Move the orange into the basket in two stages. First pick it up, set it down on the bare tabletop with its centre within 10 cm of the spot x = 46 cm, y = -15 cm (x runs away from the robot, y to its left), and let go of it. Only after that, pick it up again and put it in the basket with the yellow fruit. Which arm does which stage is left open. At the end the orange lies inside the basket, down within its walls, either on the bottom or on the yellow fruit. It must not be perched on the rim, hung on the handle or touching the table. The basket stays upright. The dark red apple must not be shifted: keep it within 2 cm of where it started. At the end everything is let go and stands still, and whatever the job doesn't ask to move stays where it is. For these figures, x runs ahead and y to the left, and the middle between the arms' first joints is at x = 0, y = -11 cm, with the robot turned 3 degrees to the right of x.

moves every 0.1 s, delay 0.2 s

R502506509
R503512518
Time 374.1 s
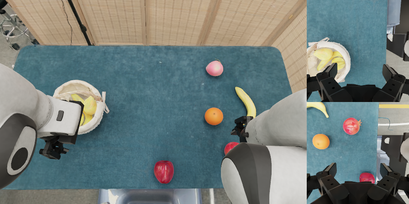C569 R562644266502600496497496400085e555556151 L441641277500600500490500400085e430556160

R507524534
R510530544501500501500
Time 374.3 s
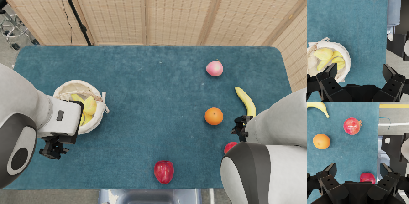C569 R562645268502600496497496400085e555555154 L441641277500600500490500400085e430556160

R511536551
R511538551
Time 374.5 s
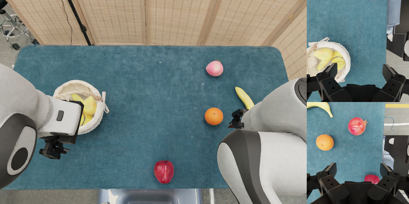C569 R564651275502600496496496400085e556551163 L441641277500600500490500400085e430556160

R509542550501500500500
R510544548
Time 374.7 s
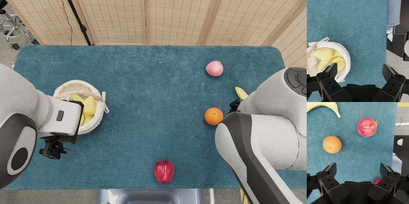C569 R566659286501600497496497400085e557549177 L441641277500600500490500400085e430556160

R509547541501500501500
R507548537
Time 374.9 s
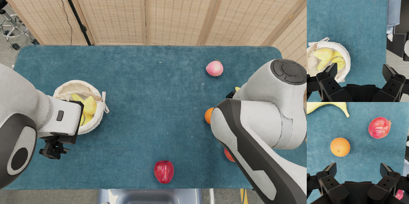C569 R568668296501600497496497400085e558549192 L441641277500600500490500400085e430556160

R505543527502500501500
R503539518
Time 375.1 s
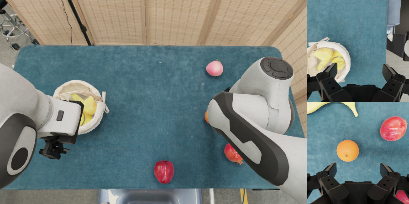C569 R570678304501600498496498400085e559551206 L441641277500600500490500400085e430556160

R501526508
R501519504
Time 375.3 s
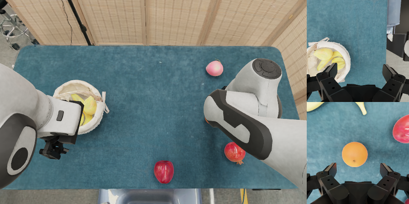C569 R571687309500600499496499400085e560554215 L441641277500600500490500400085e430556160

R500508503
R500503501
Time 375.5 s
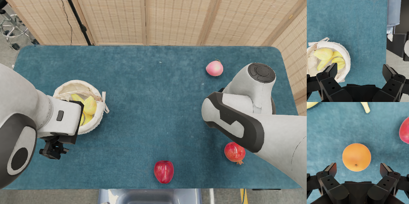C569 R571693310500600499496499400085e560556220 L441641277500600500490500400085e430556160

hold
hold
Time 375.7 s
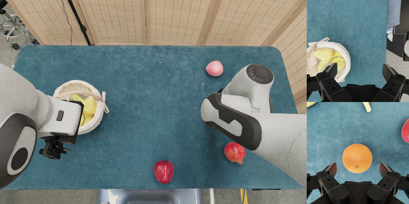C569 R571694310500600499496499400085e560556221 L441641277500600500490500400085e430556160

hold
R500509501
R500518502
R501528502
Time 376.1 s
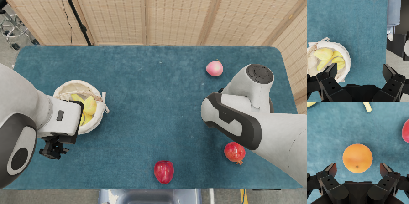C569 R571694310500600499496499400085e560557222 L441641277500600500490500400085e430556160

R501530502
R500525502
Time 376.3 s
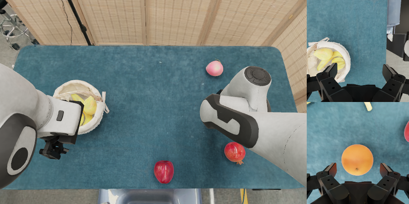C569 R571699310500600499496499400085e561558224 L441641277500600500490500400085e430556160

R499521502
R499515502
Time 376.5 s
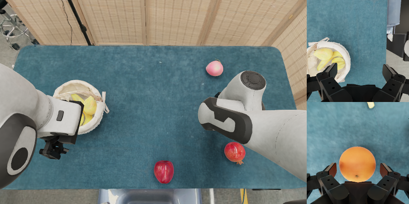C569 R571705310500600499496499400085e561560229 L441641277500600500490500400085e430556160

R500511501500499500500
R500505501500499500460
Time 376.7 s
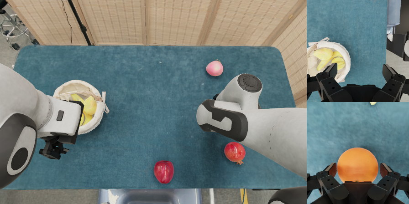C569 R571709310500600499496499400085e561562231 L441641277500600500490500400085e430556160

R500502501501500500460
R500501501501500500460
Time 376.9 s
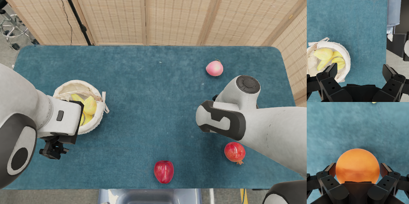C569 R571710310500600499497499400083e561563233 L441641277500600500490500400085e430556160

R500502500500500500460
R499502499500500501460
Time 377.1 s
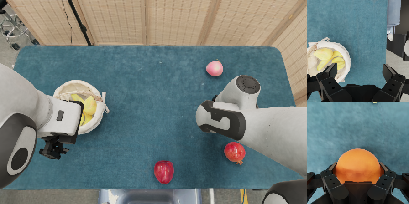C569 R571710311500600500497500400074e561563233 L441641277500600500490500400085e430556160

R499502499500500501460
R499502499
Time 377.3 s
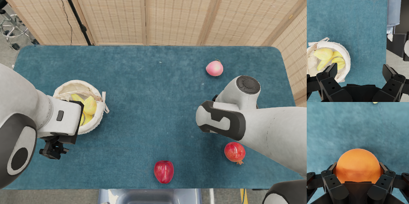C569 R571710311500600500497500400074e561563233 L441641277500600500490500400085e430556160

R499502499
R499502499
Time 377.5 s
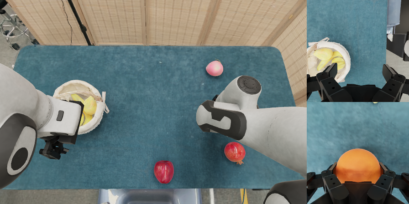C569 R571710311500600500497500400073e562563233 L441641277500600500490500400085e430556160

R499502499
R497492499
R494481499
R478467497
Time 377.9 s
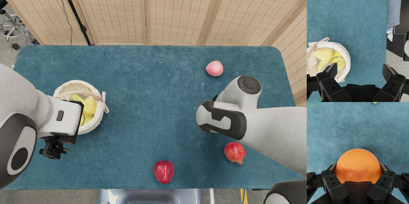C569 R571710311500600500497500400073e562563232 L441641277500600500490500400085e430556160

R463462496
R447470494
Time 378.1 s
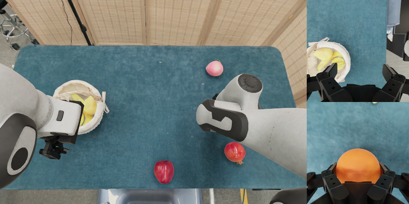C569 R569705311499600500497500400073e561561229 L441641277500600500490500400085e430556160

R443479494499500499460
R441489494499500499460
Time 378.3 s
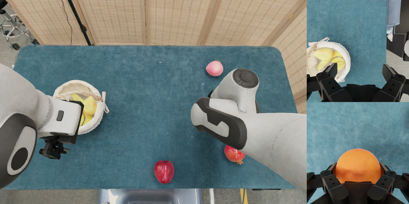C569 R560697310499600500497500400076e558557223 L441641277500600500490500400085e430556160

R440491494500500499460
R440496495
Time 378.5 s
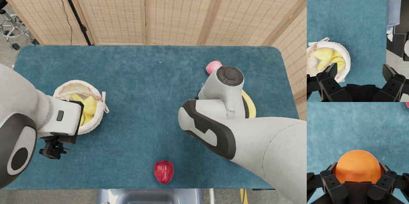C569 R547694309499600500498500400076e555556220 L441641277500600500490500400085e430556160

R440499495
R446504497499501500460
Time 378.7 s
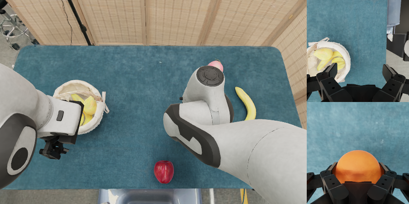C569 R534692308500600500498500400075e552555219 L441641277500600500490500400085e430556160

R453507498499501500460
R468509499500501499460
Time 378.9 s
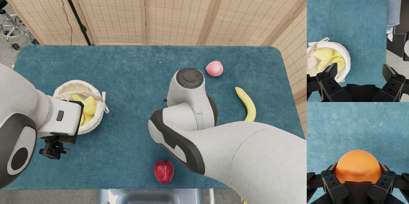C569 R521692307499600500498500400074e549556219 L441641277500600500490500400085e430556160

R477509499
R490505501
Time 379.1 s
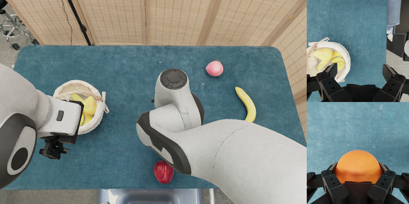C569 R512694306499600499497499400074e546557221 L441641277500600500490500400085e430556160

R498502502
R502500502
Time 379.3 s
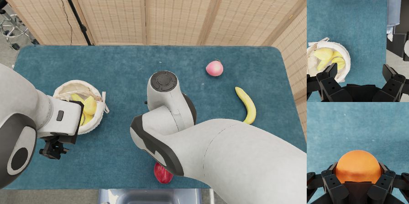C569 R508695306500600499497499400073e545558223 L441641277500600500490500400085e430556160

hold
hold
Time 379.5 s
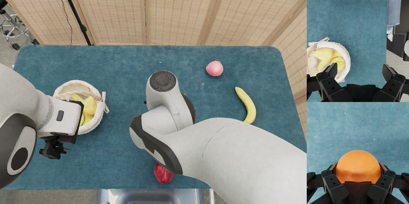C569 R508695306500600500497500400073e545558223 L441641277500600500490500400085e430556160

R500509500
R500518500
R500526501
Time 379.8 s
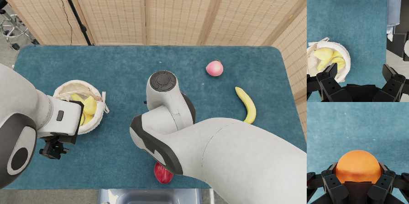C569 R508696306500600500497500400073e544558224 L441641277500600500490500400085e430556160

R500526501
R500520502
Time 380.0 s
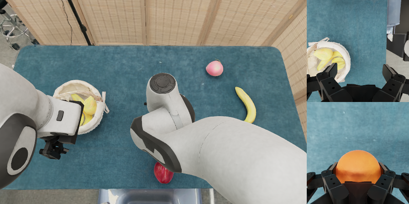C569 R508700306500600499497499400073e544560226 L441641277500600500490500400085e430556160

R499516502
R499512502
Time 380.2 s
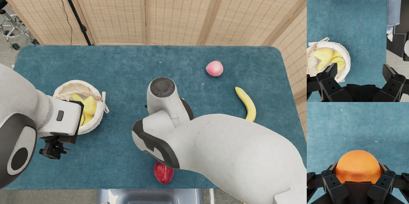C569 R508705306500600499497499400073e543562229 L441641277500600500490500400085e430556160

R499509501
R500504501
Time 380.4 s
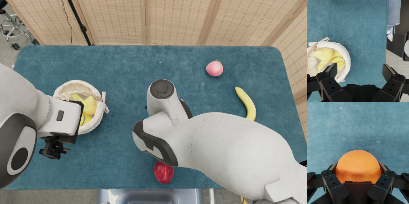C569 R508708306500600499497499400073e542564231 L441641277500600500490500400085e430556160

hold
hold
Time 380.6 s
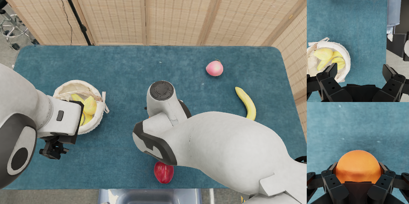C569 R508710306500600499497499400073e542564232 L441641277500600500490500400085e430556160

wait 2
R500500501500500500514
R500500501500500500512
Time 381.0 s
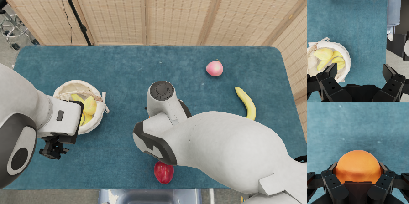C569 R508710306500600499497499400073e542564232 L441641277500600500490500400085e430556160

R500500500500500500512
R500500500500500500506
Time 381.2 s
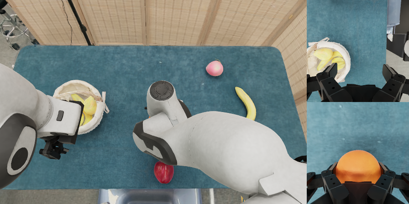C569 R508710306500600500497500400076e542564232 L441641277500600500490500400085e430556160

hold
hold
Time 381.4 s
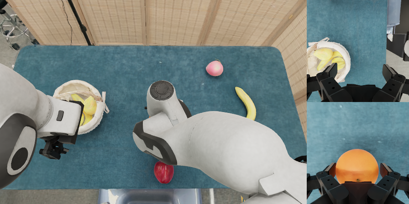C569 R508710306500600500497500400085e542564232 L441641277500600500490500400085e430556160

R500492500
R500484500
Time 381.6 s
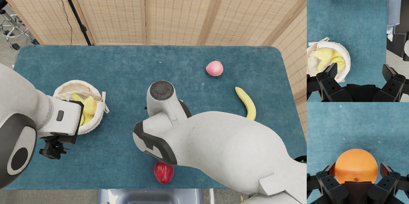C569 R508710306500600500497500400085e542564232 L441641277500600500490500400085e430556160

R501467499
R501457497
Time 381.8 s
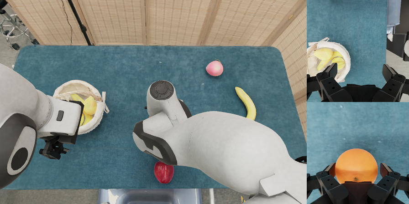C569 R508708306500600500497500400085e542564231 L441641277500600500490500400085e430556160

R506446493 L510502504500494500500
R510441490 L519505508500488500500
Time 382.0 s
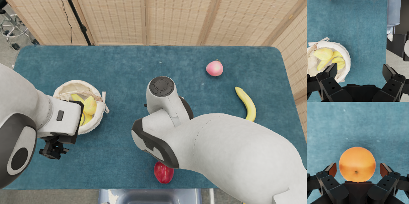C569 R508701307501600500497500400085e543561227 L441641277500600500490500400085e430556160

R520442483 L537510517500485501500
R526445477 L547514522500482500500
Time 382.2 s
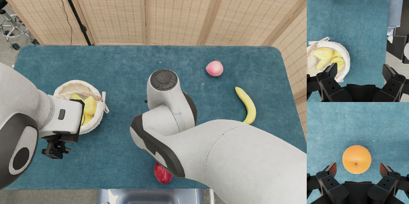C569 R510690306501600500497500400085e546556219 L443641278500600500497500400085e430555161

R536455471499499500500 L555517525500479500500
R540460469 L556519525500478500500
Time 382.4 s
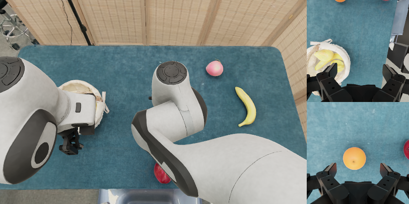C569 R514677302501600500497500400085e549552208 L451644281500600500510500400085e432553166

R543466467498500500500 L556521526500477501500
R544468465 L556524526500476501500
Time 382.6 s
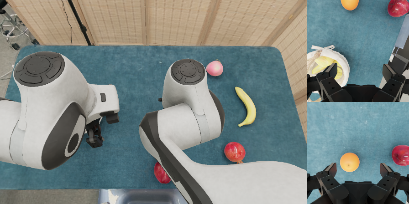C569 R522668297501600500497500400085e552549196 L462648286500600500526500403085e435551174

R546471464 L553528526500475500500
R547473464 L551531525500476500500
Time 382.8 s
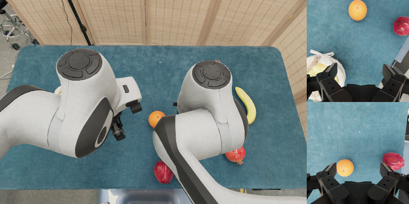C569 R531661290501600498497498400085e555548184 L474652291500600500543500410085e438549184

R546477465499499500500 L547537523500477501500
R543479467 L545541522500477501500
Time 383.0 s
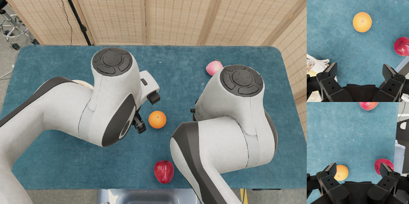C569 R541654283501600498497498400085e558549173 L486658296500600500559500419085e441549196

R536484473499500499500 L537547519501479501500
R530487476 L531549516501480501500
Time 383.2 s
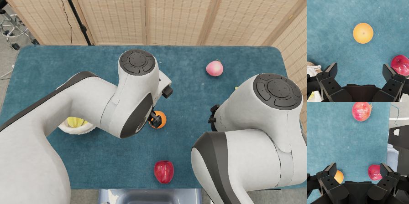C569 R550650276501600497497497400085e560552162 L496667300500600499572500431085e443550208

R520492484 L520546510501483501500
R515494488499500500500 L513540507501486500500
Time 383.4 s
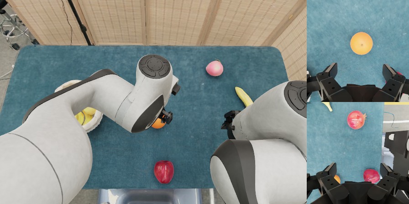C569 R558646270501600497497497400085e560554155 L503677303499600499583500443085e444553220

R507498494 L503527505501492500500
R502499498 L502519503
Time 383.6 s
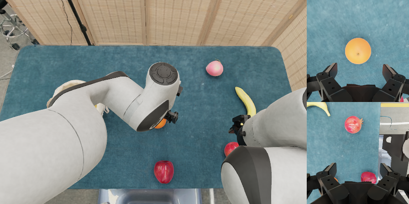C569 R561645267502600497497497400085e560556151 L507686304499600499589501454085e446557229

L502508501
L501502501
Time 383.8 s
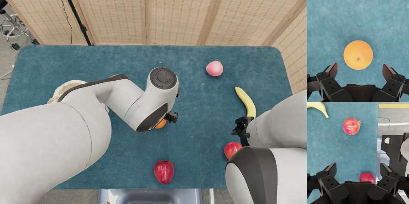C569 R563644266502600496496496400085e560556151 L507692305499600500591501458085e446559233

hold
hold
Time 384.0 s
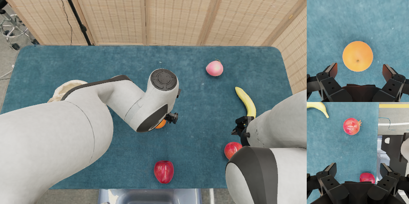C569 R563644266502600496496496400085e560556151 L508693305499600500591501458085e447560234

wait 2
L500509504
L499517507
L499528507499499500500
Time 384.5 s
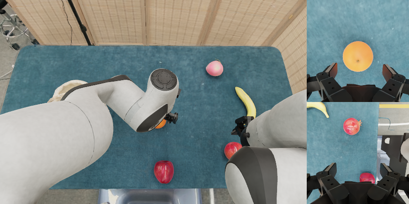C569 R563644266502600496497496400085e560556151 L507693306499600500591501458085e447560235

L500531504
L501526502
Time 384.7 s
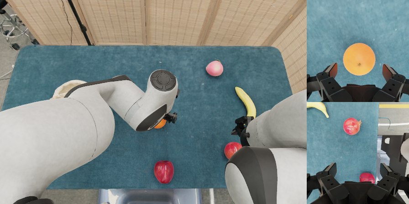C569 R563644266502600496497496400085e560556151 L507698307499600500591501458085e447562238

L502522501
L501515501
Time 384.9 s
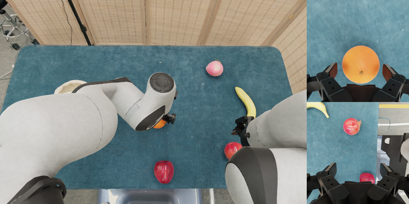C569 R563644266502600496497496400085e560556151 L507704307499600499591501458085e448565242

L501512501
L501505501501500500460
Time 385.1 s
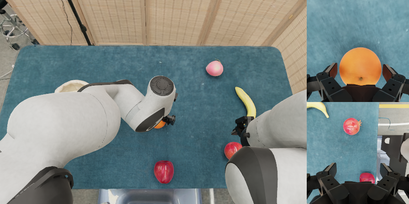C569 R563644266502600496497496400085e560556151 L507708307499600499591501458085e449567244

L500502501501500500460
L500500500500500500460
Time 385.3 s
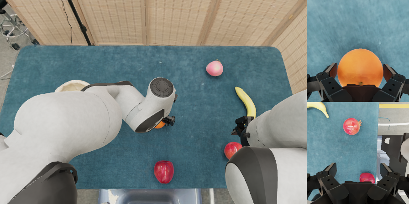C569 R563644266502600496497496400085e560556151 L507710307499600499591501458083e450568245

L500501500499500500460
L500501500499500500460
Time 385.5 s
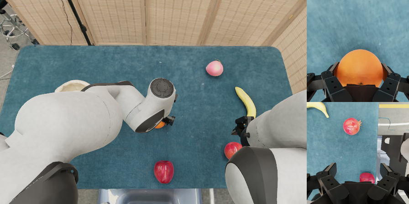C569 R563644266502600496497496400085e560556151 L507710307499600500591501458074e450568245

L500502500500500500460
hold
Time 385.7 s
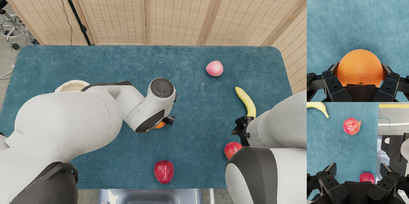C569 R563644266502600496497496400085e560556151 L507710307498600500591501458073e450568245

hold
hold
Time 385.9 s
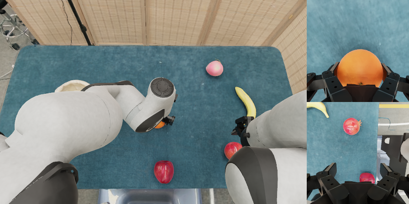C569 R563644266502600496497496400085e560556150 L507710307498600500591501458073e450568245

hold
L498491500
L497481500
L491460501499496500490
L487448502498493500490
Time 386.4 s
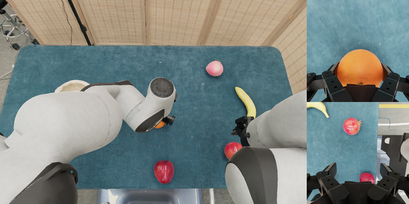C569 R563644266502600496497496400085e560556150 L507708308499600500591501459073e450567244

L477440504497490500490
L471440505496488500490
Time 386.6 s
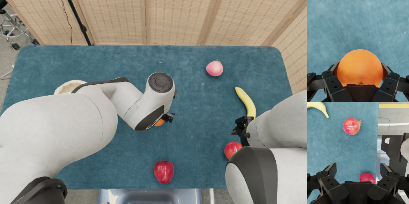C569 R563644266502600496497496400085e560556150 L505700308498600499593501462073e448563239

L463445507496487500490
L460447510496486500490
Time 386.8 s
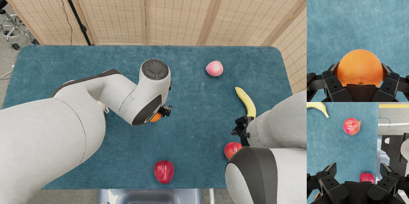C569 R563644266502600496497496400085e560556150 L500687310498600497596501470073e445558231

L454454511496485500490
L451457512496484500490
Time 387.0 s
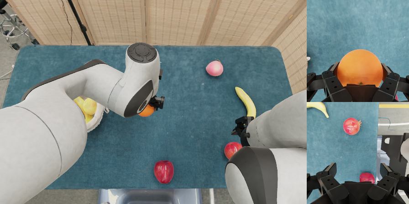C569 R563644266502600496497496400085e560556150 L492675312499600495598500481073e442554224

L446464513496483500490
L445467514496483500490
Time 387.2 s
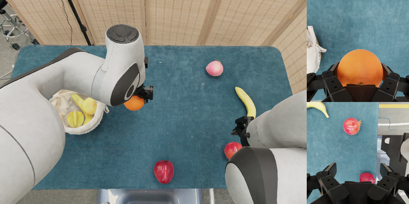C569 R563644266502600496497496400085e560556150 L481666314499600492600500493073e440552219

L442473515496483499490
L441476515496483499490
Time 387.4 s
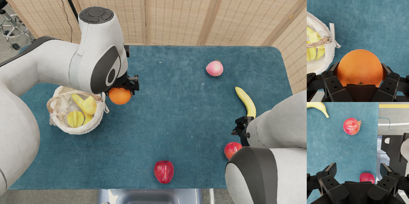C569 R563644266502600496497496400085e560556150 L469658317500599489600500506073e438551217

L440483515496484500490
L440487516496485500490
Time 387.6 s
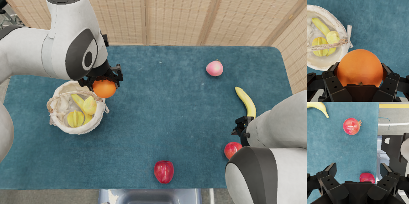C569 R563644266502600496497496400085e560556150 L457653321502599487598500519073e436551217

L441495517496486500490
L440500517496486500490
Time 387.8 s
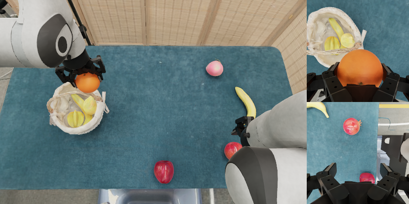C569 R563644266502600496497496400085e560556150 L443650324504599485595501531073e433552218

L452505514497488500490
L462508512497489500490
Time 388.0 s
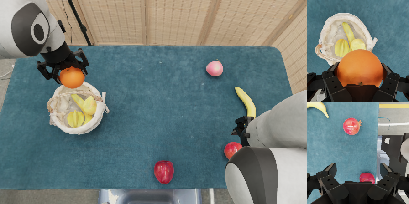C569 R563644266502600496497496400085e560556150 L430649327506598483591502542073e430553222

L477508507498492500490
L483506506499496500490
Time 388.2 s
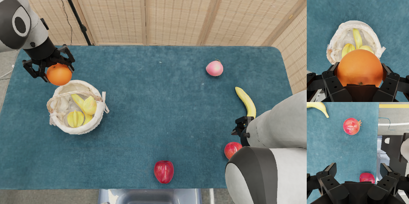C569 R563644266502600496497496400085e560556150 L420651330508598481587503550073e427555227

L493502503
hold
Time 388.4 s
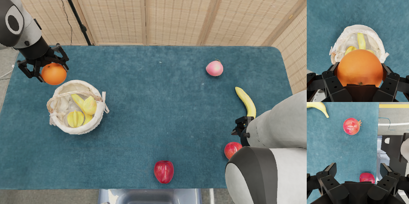C569 R563644266502600496497496400085e560556150 L415653331508598480584504554073e426556229

L502499500
hold
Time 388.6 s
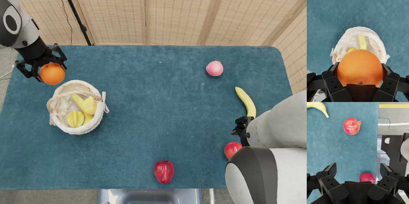C569 R563644266502600496497496400085e560556150 L414653332509598480584504555073e426557230

hold
hold
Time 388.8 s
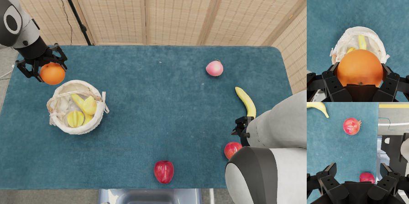C569 R563644266502600496497496400085e560556150 L414653332509598480584504554073e426556230

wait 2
L500509498
L500519496
L501536494
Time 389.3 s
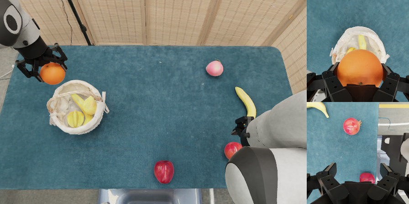C569 R563644266502600496497496400085e560556150 L414653332509598480584504554073e426556230

L502545493
L504549492
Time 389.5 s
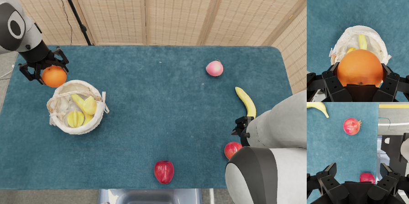C569 R563644266502600496497496400085e560556150 L415658330509598480584504555073e426557231

L504547492
L504541493
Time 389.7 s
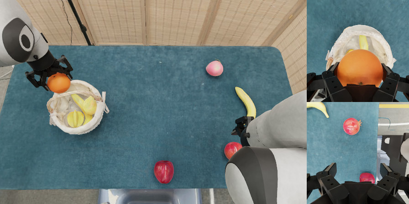C569 R563644266502600496497496400085e560556150 L415668328509598480584504554073e425558232

L503538494
L503532496
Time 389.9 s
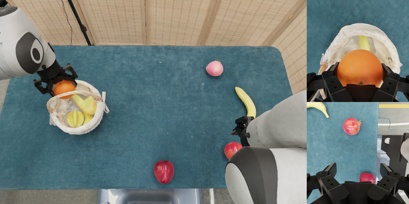C569 R563644266502600496497496400085e560556150 L416678326508598480584504554073e425559234

L502528496
L502522497
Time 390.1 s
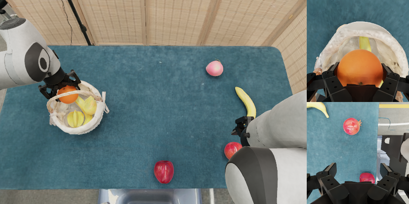C569 R563644266502600496497496400085e560556150 L417685325508598480584504554073e425560237

L501518497
L501513499
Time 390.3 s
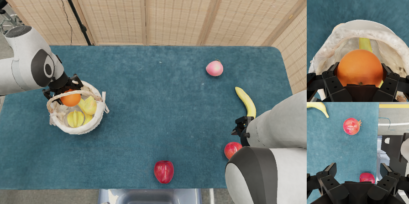C569 R563644266502600496497496400085e560556150 L417691324508598480584504554073e424561239

L501509499
L501505500
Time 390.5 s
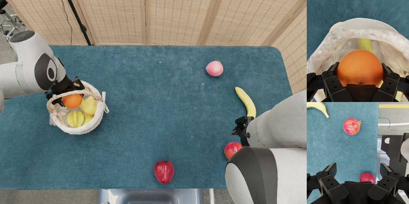C569 R563644266502600496497496400085e560556150 L417694323508598480584504554073e424562240

hold
hold
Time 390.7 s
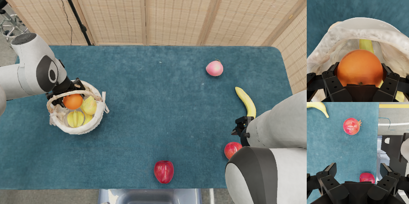C569 R563644266502600496497496400085e560556150 L418695323508598480584504554073e424563240

hold
L500500501500499500514
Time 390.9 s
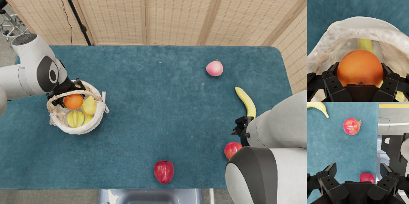C569 R563644266502600496497496400085e560556150 L418696323508598480584504554073e424563241

L500500501500499500512
L500499501500500500512
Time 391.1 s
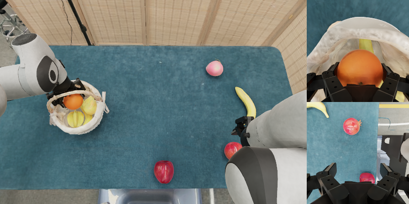C569 R563644266502600496497496400085e560556150 L418696323508598480584504555073e424563241

L500499501500500500506
L499493501
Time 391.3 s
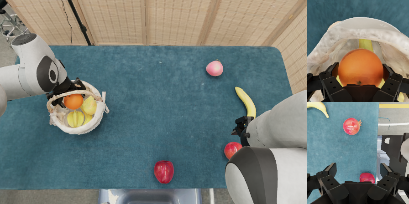C569 R563644266502600496497496400085e560556150 L418696323508598480584504555082e424563241

L498487502
L497475504
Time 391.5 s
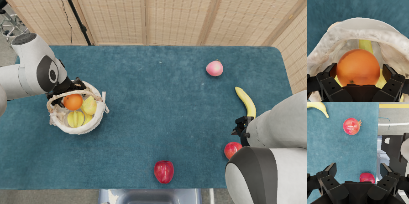C569 R563644266502600496497496400085e560556150 L418695324508598480584504555084e424563240

L497469505
L497459507
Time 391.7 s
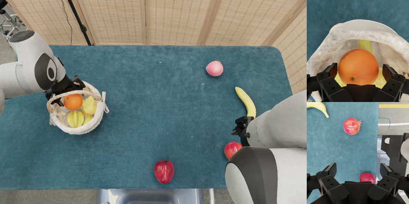C569 R563644266502600496497496400085e560556150 L417692324508598481584504555084e425562239

L496453508
L495449508
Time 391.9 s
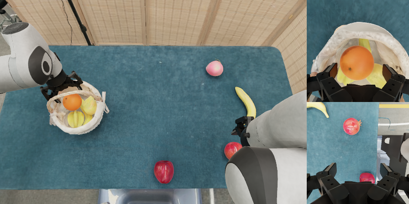C569 R563644266502600496497496400085e560556150 L416685326508598481584504555084e425560237

L495451508
L496460506
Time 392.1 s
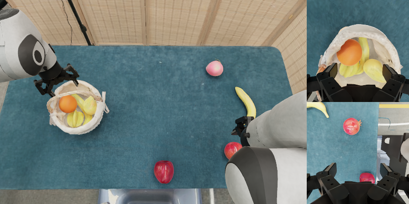C569 R563644266502600496497496400085e560556150 L416674328508598481584504555084e425558234

L497467506
L498478503
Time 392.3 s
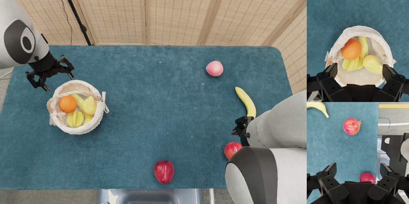C569 R563644266502600496497496400085e560556150 L415664330508598481584504555084e426557231

L498484502
L499493500
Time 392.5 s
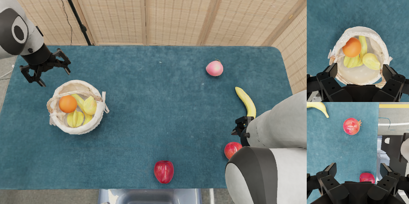C569 R563644266502600496497496400085e560556150 L414658331509598481584504555084e426557231

L500497500
L500500499
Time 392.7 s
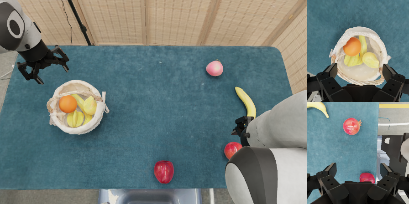C569 R563644266502600496497496400085e560556150 L414656331509598480584504555084e426557230

hold
hold
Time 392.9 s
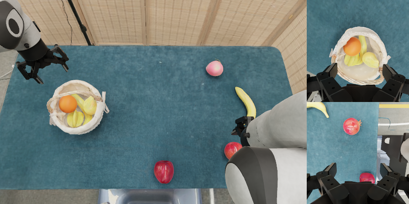C569 R563644266502600496497496400085e560556150 L414655331509598480584504555084e426557230

hold
hold
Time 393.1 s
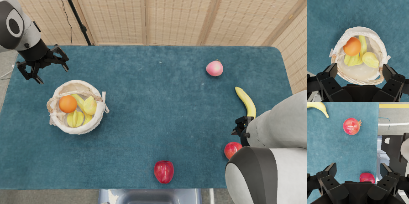C569 R563644266502600496497496400085e560556150 L414655331509598480584504555084e426557230

hold
hold
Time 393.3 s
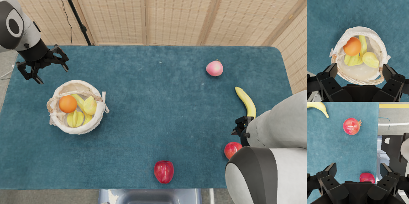C569 R563644266502600496497496400085e560556150 L414655331509598480584504555084e426557230

hold
hold
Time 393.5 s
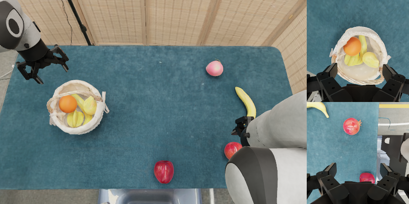C569 R563644266502600496497496400085e560556150 L414655331509598480584504555084e426557230

hold
hold
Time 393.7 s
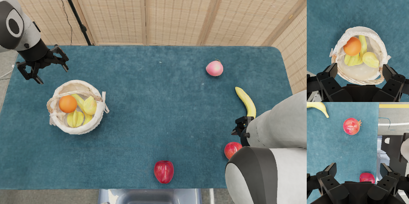C569 R563644266502600496497496400085e560556150 L414655331509598480583504555084e426557230

hold
hold
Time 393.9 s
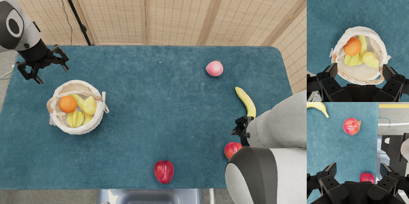C569 R563644266502600496497496400085e560556150 L414655331509598480583504555084e426557230

done
